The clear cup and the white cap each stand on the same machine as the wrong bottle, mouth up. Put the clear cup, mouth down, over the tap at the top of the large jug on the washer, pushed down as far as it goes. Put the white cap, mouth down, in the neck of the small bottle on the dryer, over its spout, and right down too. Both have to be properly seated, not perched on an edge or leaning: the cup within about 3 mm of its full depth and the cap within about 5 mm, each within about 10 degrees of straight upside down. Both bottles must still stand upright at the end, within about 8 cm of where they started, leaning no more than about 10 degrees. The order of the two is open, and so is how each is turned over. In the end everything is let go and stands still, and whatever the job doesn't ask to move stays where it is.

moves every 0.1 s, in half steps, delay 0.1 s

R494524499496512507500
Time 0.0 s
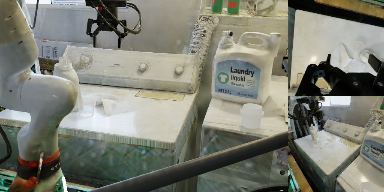C519 R467562560497599487400498509088e424492458

R488546498493524512500
R481570497490538522500
R479586497489548528500
R480594498488560534500
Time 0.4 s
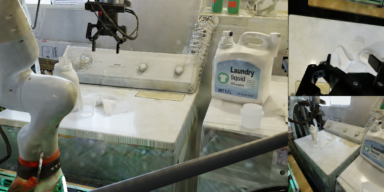C519 R465567559490598484402493520088e425491460

R479598500488568539500
R477602501485578544500
R476602503482584549500
R475598504479588550500
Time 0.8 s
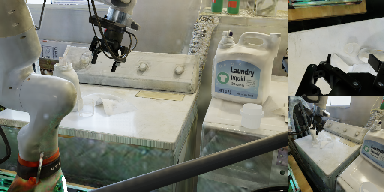C519 R461582558465592484417477551088e428491467

R477594505478588552500
R478584506479590550500
R480578507478592549500
R483568507477590547500
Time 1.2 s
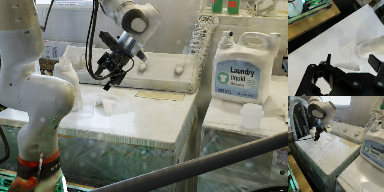C519 R457596558437577497455467583088e434491475

R485560506477588547500
R485550506478584545500
R488544505477578542500
R491536504479570539500
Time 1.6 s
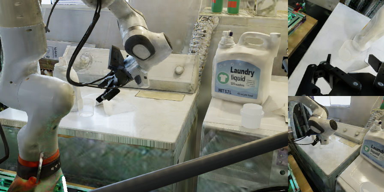C519 R455606558423561519502472596088e438492479

R493532505481564535500
R495526504484558533500
R495524504485552531500
R498520504486548529500
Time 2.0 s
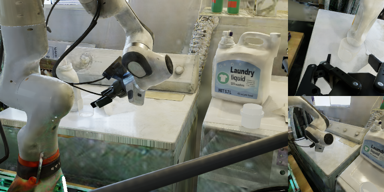C519 R453611559422549538534484593088e440493480

R499518502487544527500
R501516503489538524500
R502514501490536522500
R504508502491526516500
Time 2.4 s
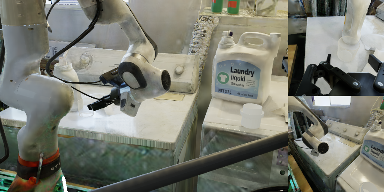C519 R452614559424542550553494585088e441493481

R504504502494518511500
R505498503497510505500
R507496504498508504500
R507496504498508504500
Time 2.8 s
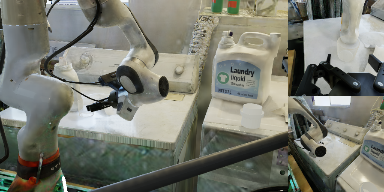C519 R452615559426539554558499581088e442493481

R507496504499508502500
R506498501
hold
hold
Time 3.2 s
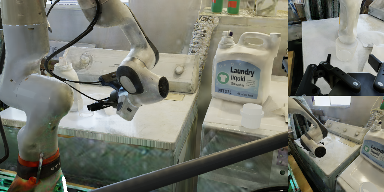C519 R453615560427539556560500580088e442493481

hold
R498496499
R498496499
R498496499
R498496499
hold
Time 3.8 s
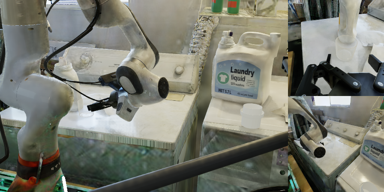C519 R453615559427539556561500579088e442493481

hold
hold
hold
hold
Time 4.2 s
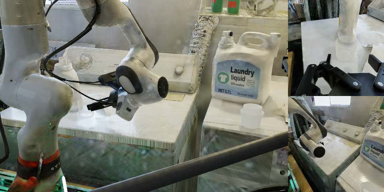C519 R453615559427539557561499579088e441493480

hold
R485516515
R473530529
R455542541
R442552548
R443552546500494500500
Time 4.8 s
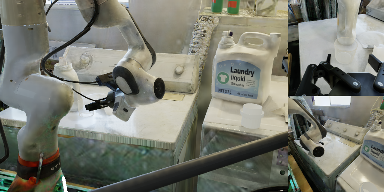C519 R450616563428539558563500578088e441493482

R449548538500494500500
R463540530
R472534526
R485524519
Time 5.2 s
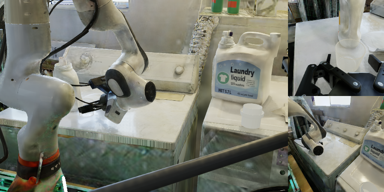C519 R442621567427539557562502578088e442494487

R492520514502496496500
R496516511502496496500
R496514511502496496500
R496512511504496497500
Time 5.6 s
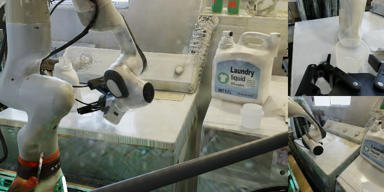C519 R441622568427539557562502578088e442494488

R496512511504496497500
R497512510
R498512508
R500508504
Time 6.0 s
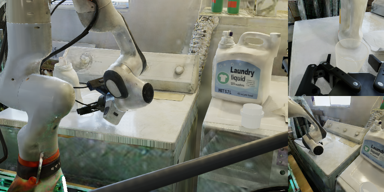C519 R441623569427539556561500579088e442495489

R501504503
hold
hold
R500496500
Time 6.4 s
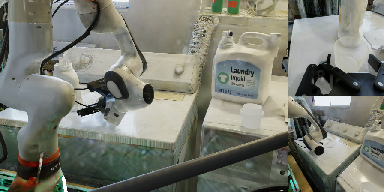C519 R441624570427539556561500579088e443495491

R501496498
R501496498
R501496498
R501496498
R501496498
R501496498
R501496498
R501496498
R501496498
R501496498
R501496498
R499496497
R499496497
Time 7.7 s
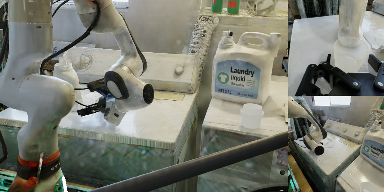C519 R441624570427539556561500579088e443495491

R498496499
R498496499
hold
hold
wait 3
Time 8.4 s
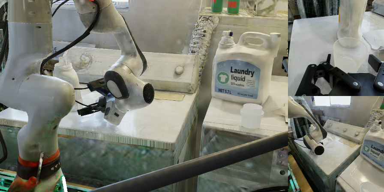C519 R441624570427539556561500579088e443495491

hold
hold
hold
hold
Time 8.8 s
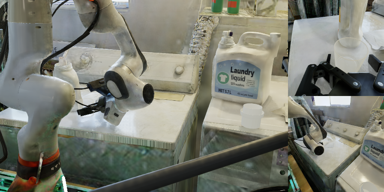C519 R441624570427539556561500579088e443495491

hold
R500500500500500500460
R500500500500500500460
R500500500500500500460
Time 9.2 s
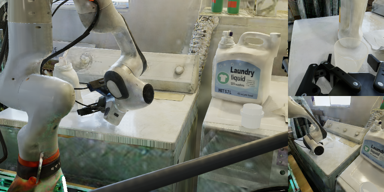C519 R441624570427539556561500579085e443495490

R500500500500500500460
R500500500500500500460
R500502500498500499460
R500502500498500499460
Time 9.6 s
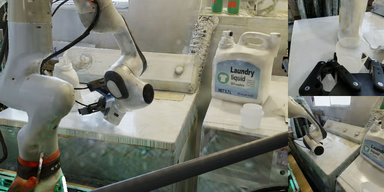C519 R441624570427539556561500579062e443495490

R500502500498500499460
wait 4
R509476500496498495490
R515452501493496492490
R536428506484492480490
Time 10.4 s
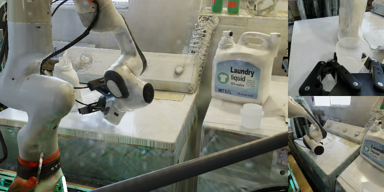C519 R441623570427539556561501579062e442495489

R556414510478488470490
R582402517469486453490
R599398523463482443490
R619398529456482430490
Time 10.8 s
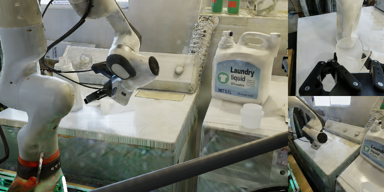C519 R449611570430556545555503583062e435492477

R635402533454480422490
R646408537455482416490
R653414538456482414490
R655420537457484412490
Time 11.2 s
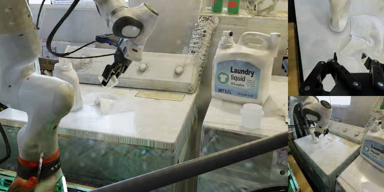C519 R468595572457588522548501588062e429491469

R657422538459484412490
R657420538459488412490
R657418538459490412490
R656414535459494413490
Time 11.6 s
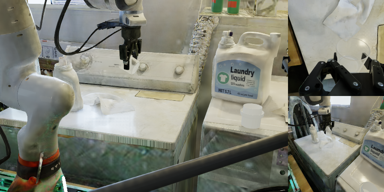C519 R491580575504600503542496591062e427491472

R658410532459498413490
R657406529458502415490
R658404527456504414490
R657402527455504416490
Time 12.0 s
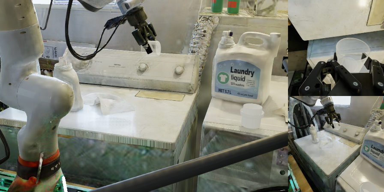C519 R514563576551585485539492592062e429491478

R654404527452506417490
R652410526453506419490
R649418527453504419490
R640434527456502426490
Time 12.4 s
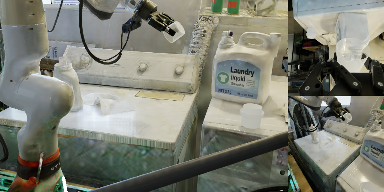C519 R537545575582547469539493592062e434493488

R631446526459502430490
R622462523461502438490
R615472524465502442490
R605484525469504449490
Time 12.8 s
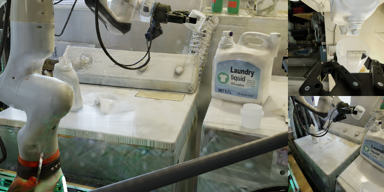C519 R554534576593511464537495593062e440496496

R598492529471504452490
R588500530473504458490
R583506532474504461490
R576512532476504464490
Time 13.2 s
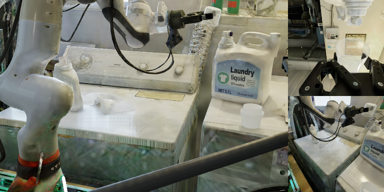C519 R570529575591479464536496593062e447502505

R570514531479504468490
R549518531482504479490
R529518530486504488490
R511518529489504494490
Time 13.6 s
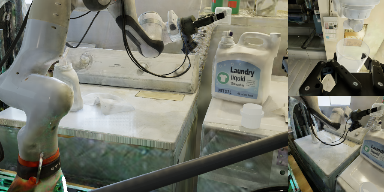C519 R579528576587464465536497593062e453507511

R502516529492502498490
R502516526492502498490
R499516522492502498490
R499514518494504499490
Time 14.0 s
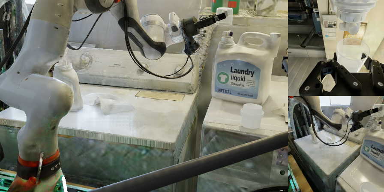C519 R581529578586462466536498593062e455509513

R499508511496502500490
R500500504
R501496498
R500494496
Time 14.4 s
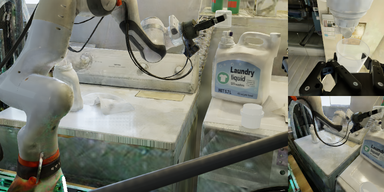C519 R580531580585461466537500593062e456511515

R501496494
R498498495
R498500495
R497500496
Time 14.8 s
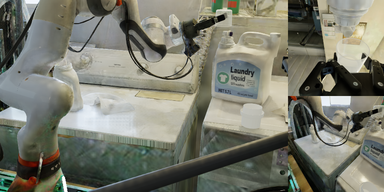C519 R581530580585460466537500593062e456511515

hold
R509502484
R523504471
R528516465
R530530466
R521544478
R515552490501494503490
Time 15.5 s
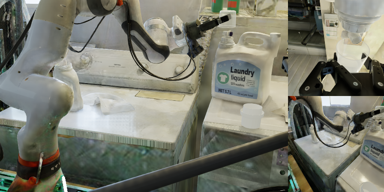C519 R583531576584460464540500592062e456511515

R508556498501494503490
R507560504502494501490
R507556504
R507552504
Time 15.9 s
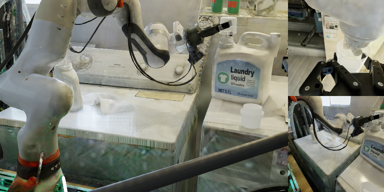C519 R584538574585461465539502592062e457512515

R507542504
R506534501
R504524500
R503516499
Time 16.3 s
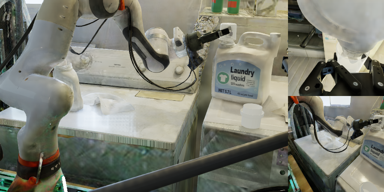C519 R585543574586461466538502593062e458514516

R504512497
R504510497
R504516497
R503518499
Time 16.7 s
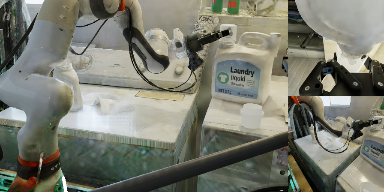C519 R585544575586461466537501593062e458514517

R503532499502500501490
R503542499500500504490
R499542506
R494540511501500507490
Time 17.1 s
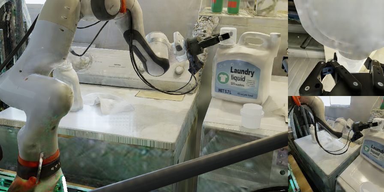C519 R585547574586461466537501593062e459515518

R486540508501500507490
R476540507501500507490
R477540496501500507490
R478540486501500507490
R488540480501500507490
R497540473501500507490
R508540477501500507490
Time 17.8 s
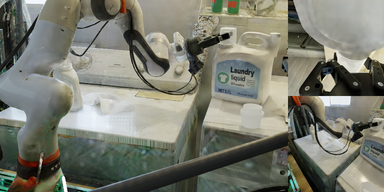C519 R585547575585460467537501593062e459515518

R517540482501500510490
R521540491501500510490
R524540502501500510490
R524540502501500510490
R520540509501500510490
R517540514501500510490
R513540518501500510490
R512540520501500510490
R506540519501500510490
R501540519501500510490
R495540518501500510490
R493540517501500510490
R493540517501500510490
R493540517501500510490
R493540517501500510490
R493540517501500510490
R493540517501500510490
R493540517501500510490
R493540517501500510490
R493540517501500510490
R497540510501500510490
R500542504501500510490
R501542498501500510490
R504544493501500510490
R507544488501500510490
R510546482501500510490
R510546482501500510490
R510546482501500510490
R510546482501500510490
R510546482501500510490
R510546482500500512490
R510546482500500512490
R510546482500500512490
R510546482500500512490
R510546482500500512490
R507532488501500507490
R504518493500500504490
R502510496501500503490
R500502500500500500490
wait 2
R500502500500500500526
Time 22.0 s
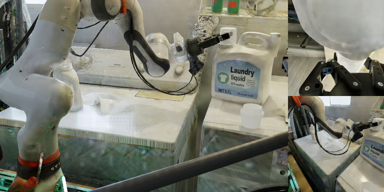C519 R585547575585459467537500593062e459515518

R500502500500500500526
R500502500500500500526
R500502500500500500519
R499500502500500500510
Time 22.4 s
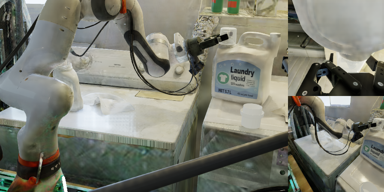C519 R585547574585459467537500593083e459516518

hold
hold
hold
hold
hold
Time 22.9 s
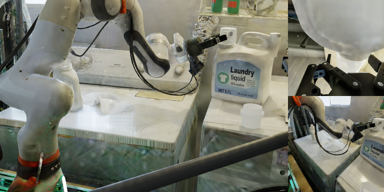C519 R585547575585459467536500593088e459516518

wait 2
R475500509
R448500520
R418502528495502504500
R394504531491502509500
R389508519468506521500
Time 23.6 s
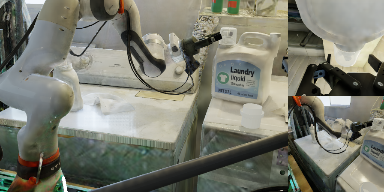C519 R579547579585458468536501593088e457515519

R394508506447510530500
R416508483427512538500
R433508468413512541500
R452512458405510544500
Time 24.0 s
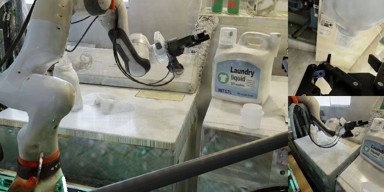C519 R565549583588461474538528588088e450510517

R464514457401506544500
R469514456398502540500
R472516455396498536500
R475520450393498533500
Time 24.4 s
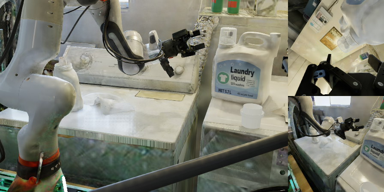C519 R561552579594469485533572561088e445503507

R477524446394496531500
R480530437392496530500
R485534428392496530500
R492542407394498531500
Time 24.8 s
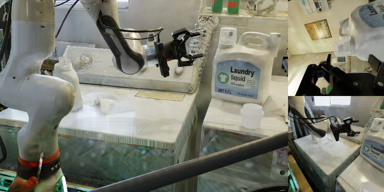C519 R560557572598479499521597515088e442497496

R496550391398500533500
R504560368398502536500
R510566353400504537500
R517568345403502536500
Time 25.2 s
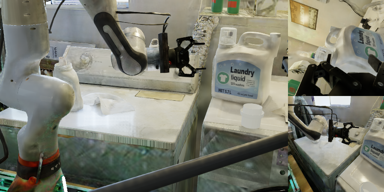C519 R562567556600497502503593464088e439493484

R520568342404500534500
R521562354408496530500
R519556365414494528500
R519548383422494526500
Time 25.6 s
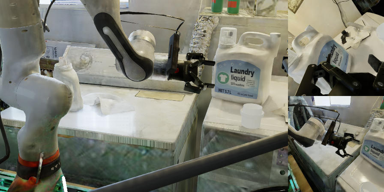C519 R567579533599514496488565425088e437492476

R517544395429492525500
R516536408437492523500
R515532415443492521500
R515530424449494518500
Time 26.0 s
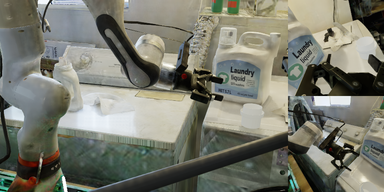C519 R570586517597523491483536408088e438492473

R513530430454494518500
R513530439459494516500
R513528443464494517500
R510518465475494512500
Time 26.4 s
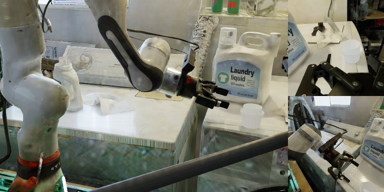C519 R573591505595528485482509402088e439492472

R508510482485496507500
R506502497493496505500
R505500503495496504500
R505498503
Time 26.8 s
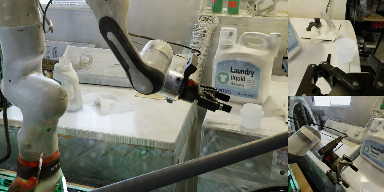C519 R573593501594530484483501402088e440492472

R505498503
R506496501
R506496501
R504496502
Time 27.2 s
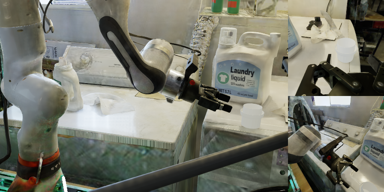C519 R573593501594531484483500401088e440492472

hold
hold
hold
hold
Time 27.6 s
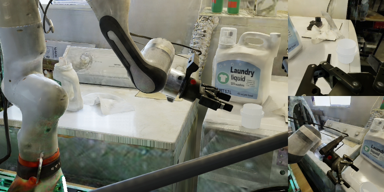C519 R574592501594531485484500401088e440492472

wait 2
R515514494
R531528490
R549536486
R562542486
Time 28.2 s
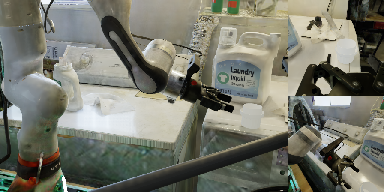C519 R575594500594531485485498401088e442493474

R570540488
R574538490
R565530494
R554522498
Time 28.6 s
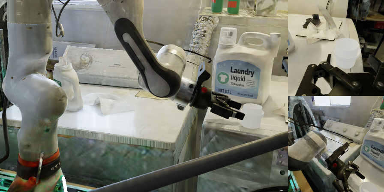C519 R584599498594531485484498401088e449495480

R542516498
R534510500
R523504499
R516502500
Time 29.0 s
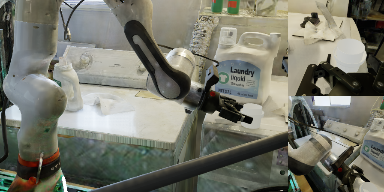C519 R589602498594531484484498401088e454497484

R509500500
R504498500
R504498500
R503496499
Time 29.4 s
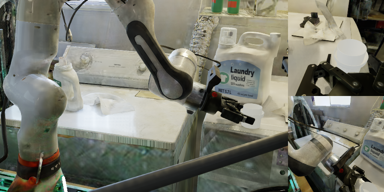C519 R590602498594531484484498401088e455498484

hold
hold
hold
R500500504
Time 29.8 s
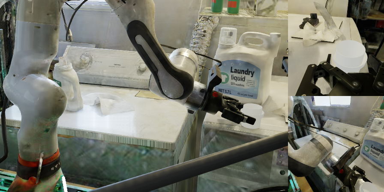C519 R591602497594531485484499401088e456498484

R499500506
R500500504
hold
hold
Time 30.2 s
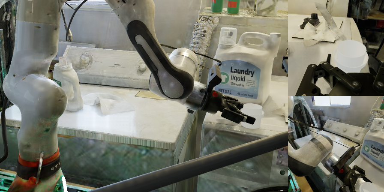C519 R591602498594531485484500401088e455498485

hold
hold
R500500500500500500460
R500500500500500500460
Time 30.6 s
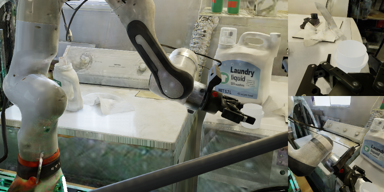C519 R591602498594531485484500401086e455498485

R500500500500500500460
R500500500500500500460
R500500500500500500460
R500500500500500500460
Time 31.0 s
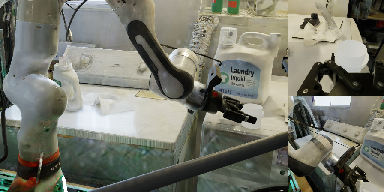C519 R591602498594531485484500401072e455498485

R500500500500500500460
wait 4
R491476504504502500490
R484452509511504501490
R461432522523510504490
R440416531532516504490
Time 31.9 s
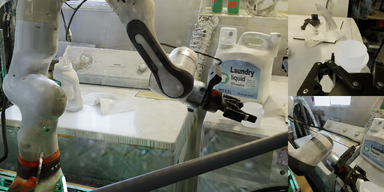C519 R591600499594532485483503401072e454497484

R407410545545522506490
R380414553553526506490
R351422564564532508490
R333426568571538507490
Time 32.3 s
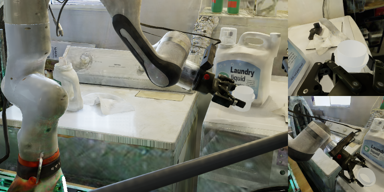C519 R582589507591538483472526408072e444493477

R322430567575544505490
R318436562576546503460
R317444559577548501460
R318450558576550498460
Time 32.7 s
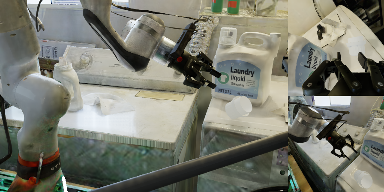C519 R561578523586548483455559433043e430491466

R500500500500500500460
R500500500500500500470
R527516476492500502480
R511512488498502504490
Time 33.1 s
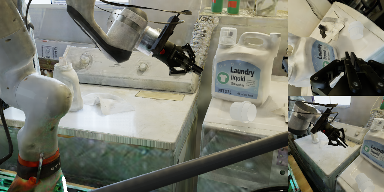C519 R551574529586549485451570448005e424491460

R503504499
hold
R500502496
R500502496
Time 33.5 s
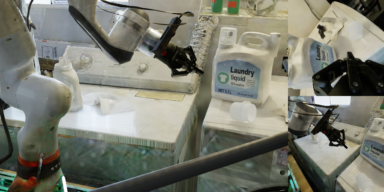C519 R552575529585550485450569448000e425491460

R500502496
R505504491492504514540
R508506489487506525540
R515506485483508539540
R522504485479508546540
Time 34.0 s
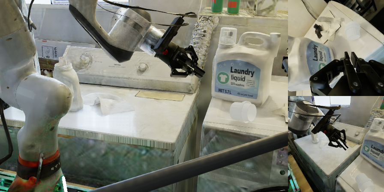C519 R552576528581555482445564447017e426491461

R529506477482506558540
R531510476483504568540
R537514475491496579540
R543516476500492587537
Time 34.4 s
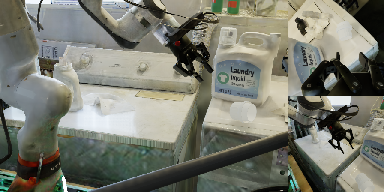C519 R556577524561575477427542446055e431491465

R551518473515484588528
R558518473526480585518
R564520476529476573509
R567520477527476558500
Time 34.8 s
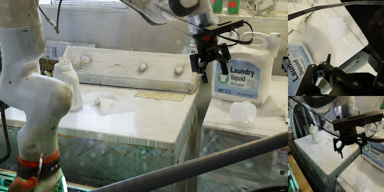C519 R563579517524596489418514445088e441493473

R569520478514470544500
R569522474503464536500
R565518474496466523500
R561514476494470515500
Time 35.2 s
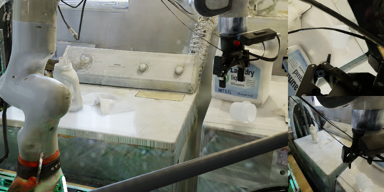C519 R574582510505600499423503436088e454497484

R547506480503482515500
R536500483512492520500
R528494486521502525500
R526494487526506528500
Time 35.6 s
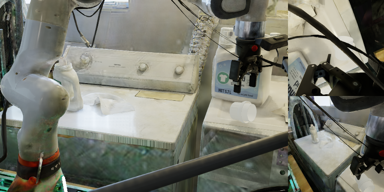C519 R582584504500600500427500431088e464503490

R515494497520504522500
R507496508514498517500
R497496521508494511500
R490494531507494508500
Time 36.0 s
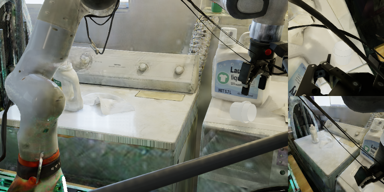C519 R586584500492599508424499435088e471508490

R486492529505494507500
R485492524505494507500
R487494516504496505500
R491496509
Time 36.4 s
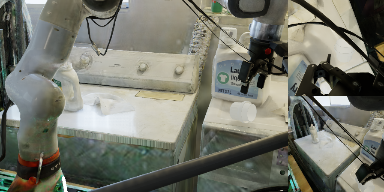C519 R586584503490599509425498434088e473509491

R495500502
hold
hold
hold
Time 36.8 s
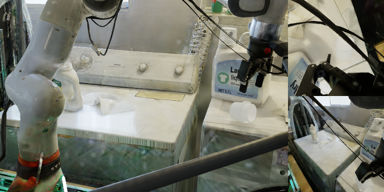C519 R585583503489599510426498433088e473509491

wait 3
R495524504
R491546509502498501500
R487566511
R490578510
R492584510
R492584510
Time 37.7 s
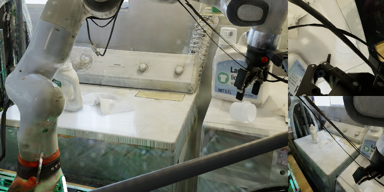C519 R583591505486599510427497432088e473510492

R495572509
R495558509
R498542508498500495500
R501532507499500493500
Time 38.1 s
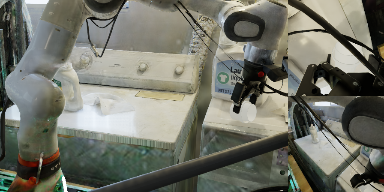C519 R581602505486598510426497432088e473510493

R502520505499500493500
R503514504499500493500
R503508504
R503506504
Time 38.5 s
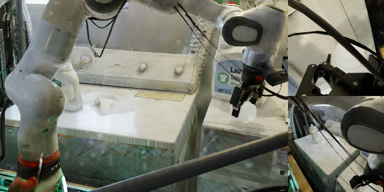C519 R581604506486599510426497432088e473510493

R503504504
R503504504
R500502504
hold
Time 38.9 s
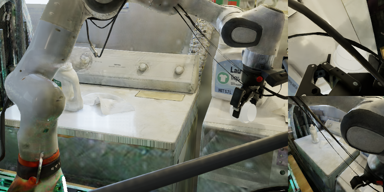C519 R582605506488599510426498432088e473510493

R496496498
R495494497
R497494496
R496496498
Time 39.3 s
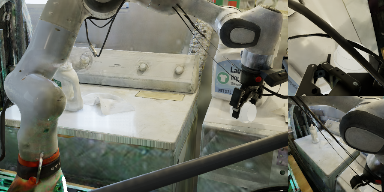C519 R582605506489599510426499432088e472510494

hold
hold
hold
hold
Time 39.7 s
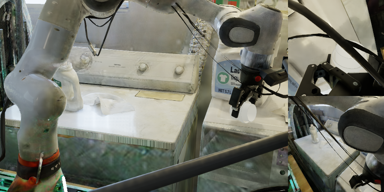C519 R581605506489599510426499432088e472509493

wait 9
R503502499499500502460
R503502499499500502460
R503500499499500502460
R503500499499500502460
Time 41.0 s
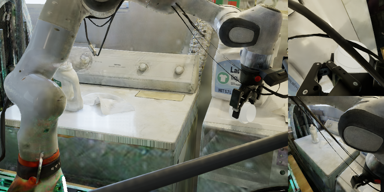C519 R581605506489599510426499432075e472509493

R503502499499500502460
R503502499499500502460
R503502499499500502460
hold
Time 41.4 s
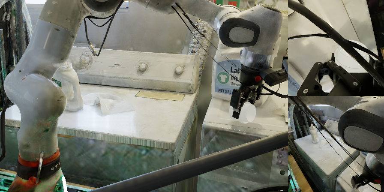C519 R581605506489599510426499432071e472509493

hold
hold
hold
R490478506498502499490
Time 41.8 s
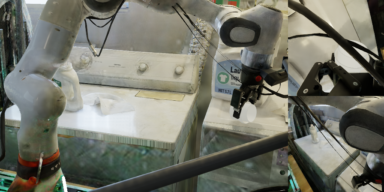C519 R582605506489599510427498432071e472510493

R482454513496504498490
R460438531491508495490
R437426548487512491490
R406424572483520486490
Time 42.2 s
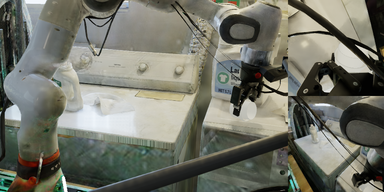C519 R581602508490599507425497433071e470509493

R380430585483524481490
R358442598486530472490
R341452602490534465490
R327460604499538461490
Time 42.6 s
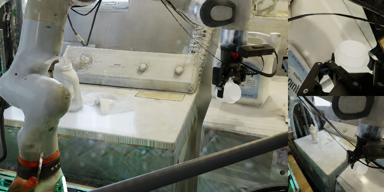C519 R570592520499600493417495444071e457501491

R319464606505540457490
R314464601516542454490
R315462600522546451490
R316456591534550450490
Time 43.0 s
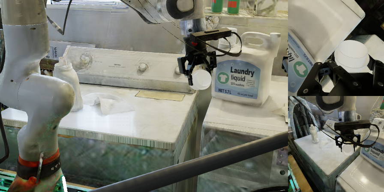C519 R551587535515598486409509460071e443493480

R317450584541554450490
R319442576551558448490
R323438569558560448490
R327438562565560449490
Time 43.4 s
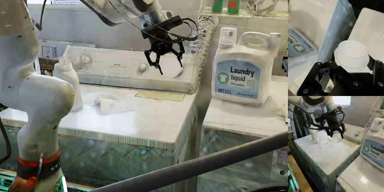C519 R524578552540592493408539495071e428491464

R332438556571558450490
R337444556575552450490
R340448558578546449490
R342458564581536448490
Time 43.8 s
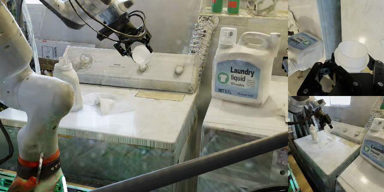C519 R500568565561579505426556537071e414493454

R345464566581530448490
R345472566582520449490
R347476567582512449490
R350482561582502449490
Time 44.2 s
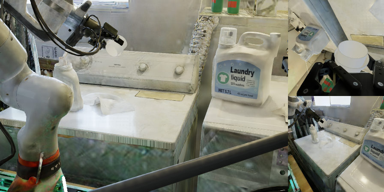C519 R475562577581555520449551569071e400497451

R355488557582494451490
R367492543575488455490
R377492533570486456490
R392492523563484459490
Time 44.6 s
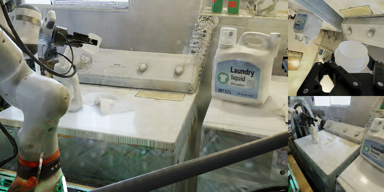C519 R450561589589525538456530584071e387502453

R401492519558482461490
R412492515551480464490
R417490514548480467490
R427490512541480470490
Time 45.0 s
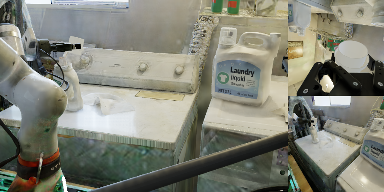C519 R436562592588501548453515587071e377509454

R433490509539480471490
R442490507535482474490
R445492504532482474490
R465488501523488479490
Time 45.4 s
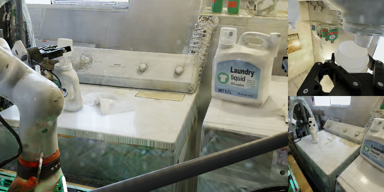C519 R423564595582481555445503583071e367518454

R482486499516492484490
R498484499509496487490
R504486497505498491490
R505490498504498493490
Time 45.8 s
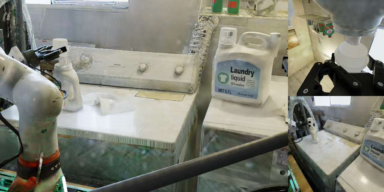C519 R419563595578474556442500581071e362523453

R504492497504498493490
R504492497504498493490
R504496497501498494490
R503500495
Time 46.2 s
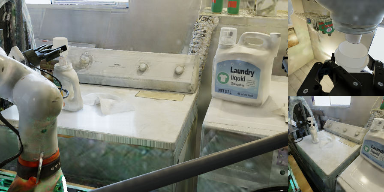C519 R419562595578471556441500581071e362524453

R503502495
R502504496
R500504500
R497504501
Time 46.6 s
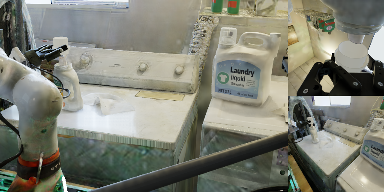C519 R420561595577469556441501581071e361526453

R497504501
R497504501
R497504501
hold
hold
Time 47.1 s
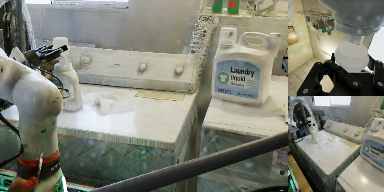C519 R419562595577470556441501581071e361526453

hold
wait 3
R511510501494500511490
R519520503489500519490
R520534502487502520490
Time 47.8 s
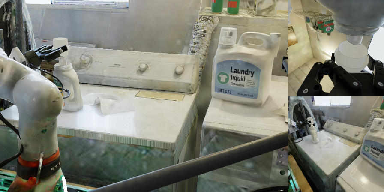C519 R420562595577471557440501580071e361525452

R516546500488502518490
R510552499488504514490
R505550498490504510490
R503538499493504508490
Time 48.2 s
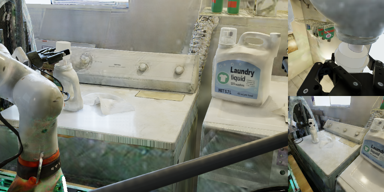C519 R422567595578479559440500580071e363522453

R502528501497504505490
R504520502497504505490
R506516501500504504490
R506514501500504504490
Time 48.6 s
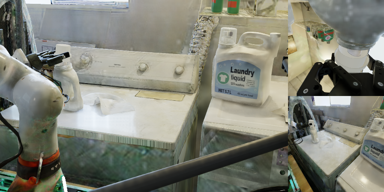C519 R421569595578481560439501579071e364521453

R506514501500506504490
R505518503498504504490
R503520504
R501518507
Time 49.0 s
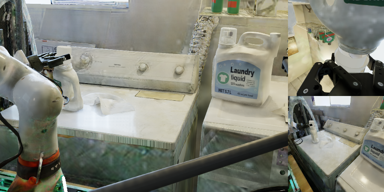C519 R422572595579483559441501580071e363522454

R500516509
R501520507
R501524507
R500530504
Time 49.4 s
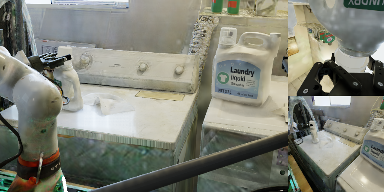C519 R423572596580482558441500581071e363522456

R500534504
R498540504
R497546501497498505490
R497552501494498506490
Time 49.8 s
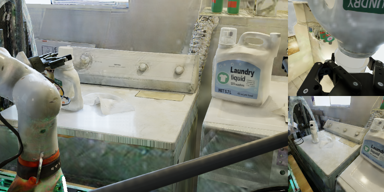C519 R424572596580480557442500581071e362523457

R496556500493498508490
R496558500492498510490
R496562500492498511490e493506508
R496562500491498513490e493506508
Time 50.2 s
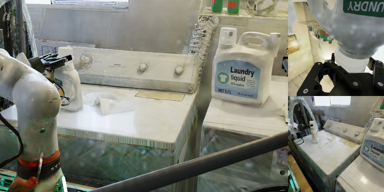C519 R424572596579479557442501581071e361524457

R496562500492496514490
R497562501491496513490
R497562501491496513490
R497562501491496513490
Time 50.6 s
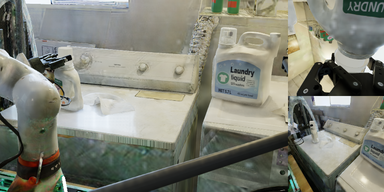C519 R423572596580479557442501581071e361524457

R497562501491496513490
R497562501491496513490
R497562501491496513490
R500532500493498512490
R501502498495498509490
R496494498495498509490
R491490495496498507490
R488490493495498504490
R486488492
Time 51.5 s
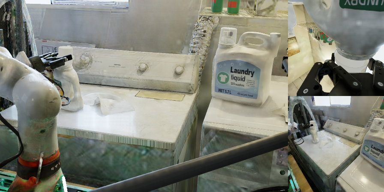C519 R423572597580481557441499581071e361524456

R489492492
R493496492
R495496493
R498496492
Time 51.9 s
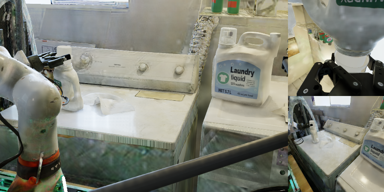C519 R422572597579482558441498581071e362524455

R498496492
R498496492
R498496492
R497496494
R498504495
R499512497
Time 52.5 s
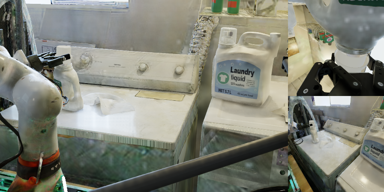C519 R422571596580483558441499581071e362523455

R504518502
R504520505
R506520506
R507520508
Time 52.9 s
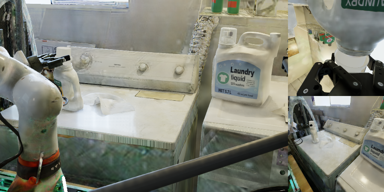C519 R422573595580484558441500581071e362523454

R509524509
R509528509
R509534509
R509538509502500501490
R509538509501500503490
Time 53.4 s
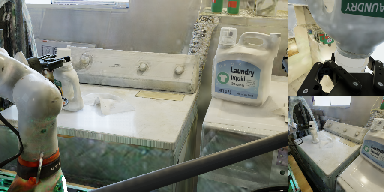C519 R422575595580484559441501581071e362524455

R507528508
R507524508e483520514
R507528508501500503490e483520514
R507528508
R507528508
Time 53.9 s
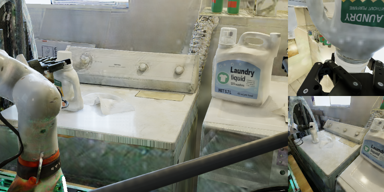C519 R422577595580485559441502581071e361524456

R507528508
R507528508
R507528508
R507526508
R507526508
R507526508
R503526504
R497526501
R494526499
R490526497
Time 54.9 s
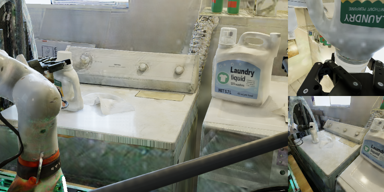C519 R422577595580485558441501581071e361524456

R486526492
R482526490
R479526488
R477526488
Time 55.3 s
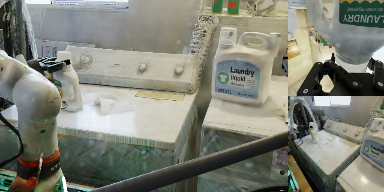C519 R422577595580485558441500581071e361525455

R481526489
R484524491
R488536493499498497490
R490548492501498494490
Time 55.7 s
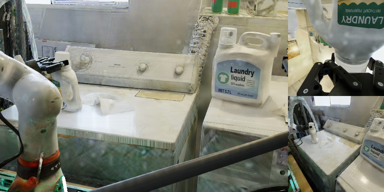C519 R420578594580486558441500581071e361525454

R498544499504498489490
R504552502506498489490
R507554504505498491490e456562517
R511558506503498495490e457564520
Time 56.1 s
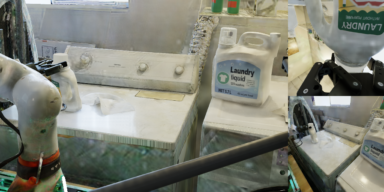C519 R419579593579481558441501581071e359527454

R512564507502498496490
R513566509
R515570510500498500490
R517570511
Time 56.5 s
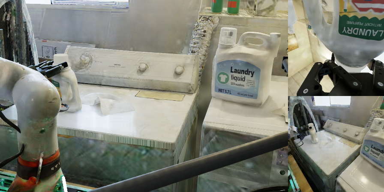C519 R419579593578475558441502581071e355533454

R520570513497498505490
R519568511496498507490e477540521
R519570511495498509490e481534522
R519570511494498511490
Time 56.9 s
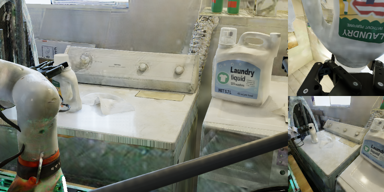C519 R419579594577471557441502580071e353537454

R518570510494498511490
R518570510492498510490
R518570510492498510490
R518570510492498510490
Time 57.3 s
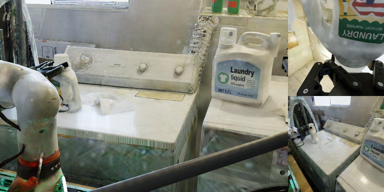C519 R420579594577471557441502580071e353539454

R518570510492498510490
R512548507493500508490
R509528505495500504490
R505514503
R502500501496500503490
Re498510492
Re498512492
R501502498500500500517
R500502500501500498517
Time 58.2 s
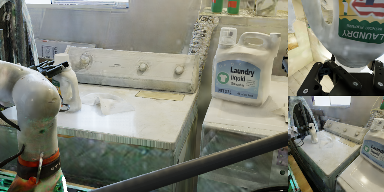C519 R420579594577473557441502581071e353538453

R502502501501500498517
R502500501502500496511
hold
hold
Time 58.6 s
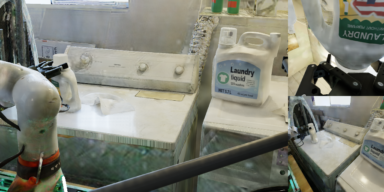C519 R420579594578474557441502581088e353539453

hold
hold
hold
hold
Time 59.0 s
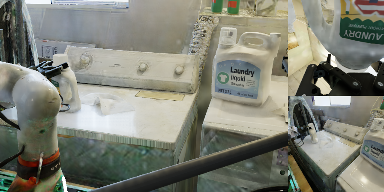C519 R420579594577472557441502581088e352540452

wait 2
R495490497
R487478491
R480462487
R472446480
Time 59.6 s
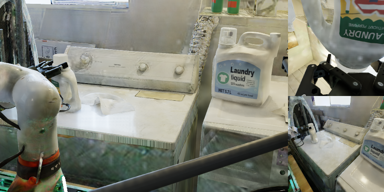C519 R419578594577471557441502580088e352541451

R472432476
R475424470
R481422469
R485424469
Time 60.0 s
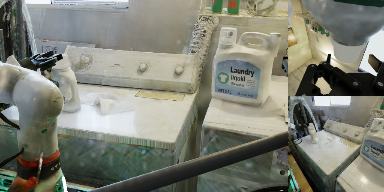C519 R415570593576470558439502580088e354539447

R494450474496504503500
R502474480495504502500
R508492486495504502500
R510498490495504502500
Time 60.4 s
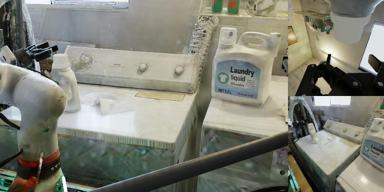C519 R412560590576471558439501580088e358536441

R510498490
R508498490
R507498492
R503500495
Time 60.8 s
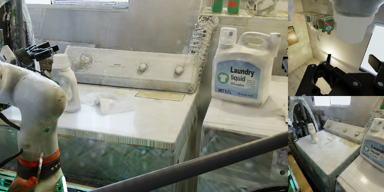C519 R413560589577472557441501580088e359534441

hold
hold
hold
hold
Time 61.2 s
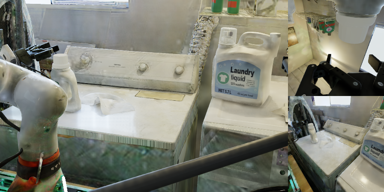C519 R413561589577473558441502581088e361531441

R497496501
R497496501
R497496501
R497496501
R497496501
R497496501
R497496501
R497496501
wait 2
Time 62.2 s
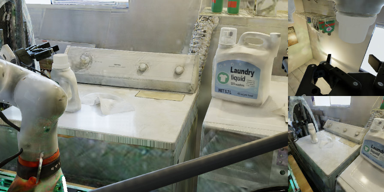C519 R413560589577473558441503581088e361531441

hold
hold
hold
R499504502
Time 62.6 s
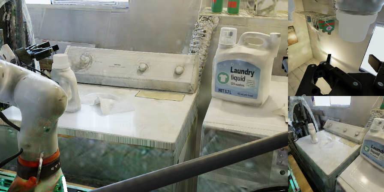C519 R413560589577472557441502581088e361532441

R499504502
hold
hold
hold
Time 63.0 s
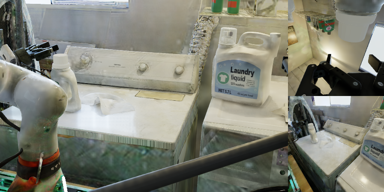C519 R413560589577472558441503580088e361532441

hold
hold
hold
hold
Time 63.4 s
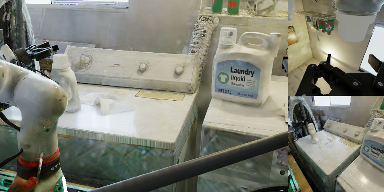C519 R413560589577472558441503580088e361532441

hold
hold
hold
hold
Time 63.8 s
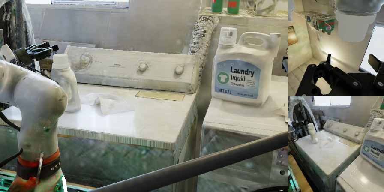C519 R413560589577472558441502580088e361532441

done
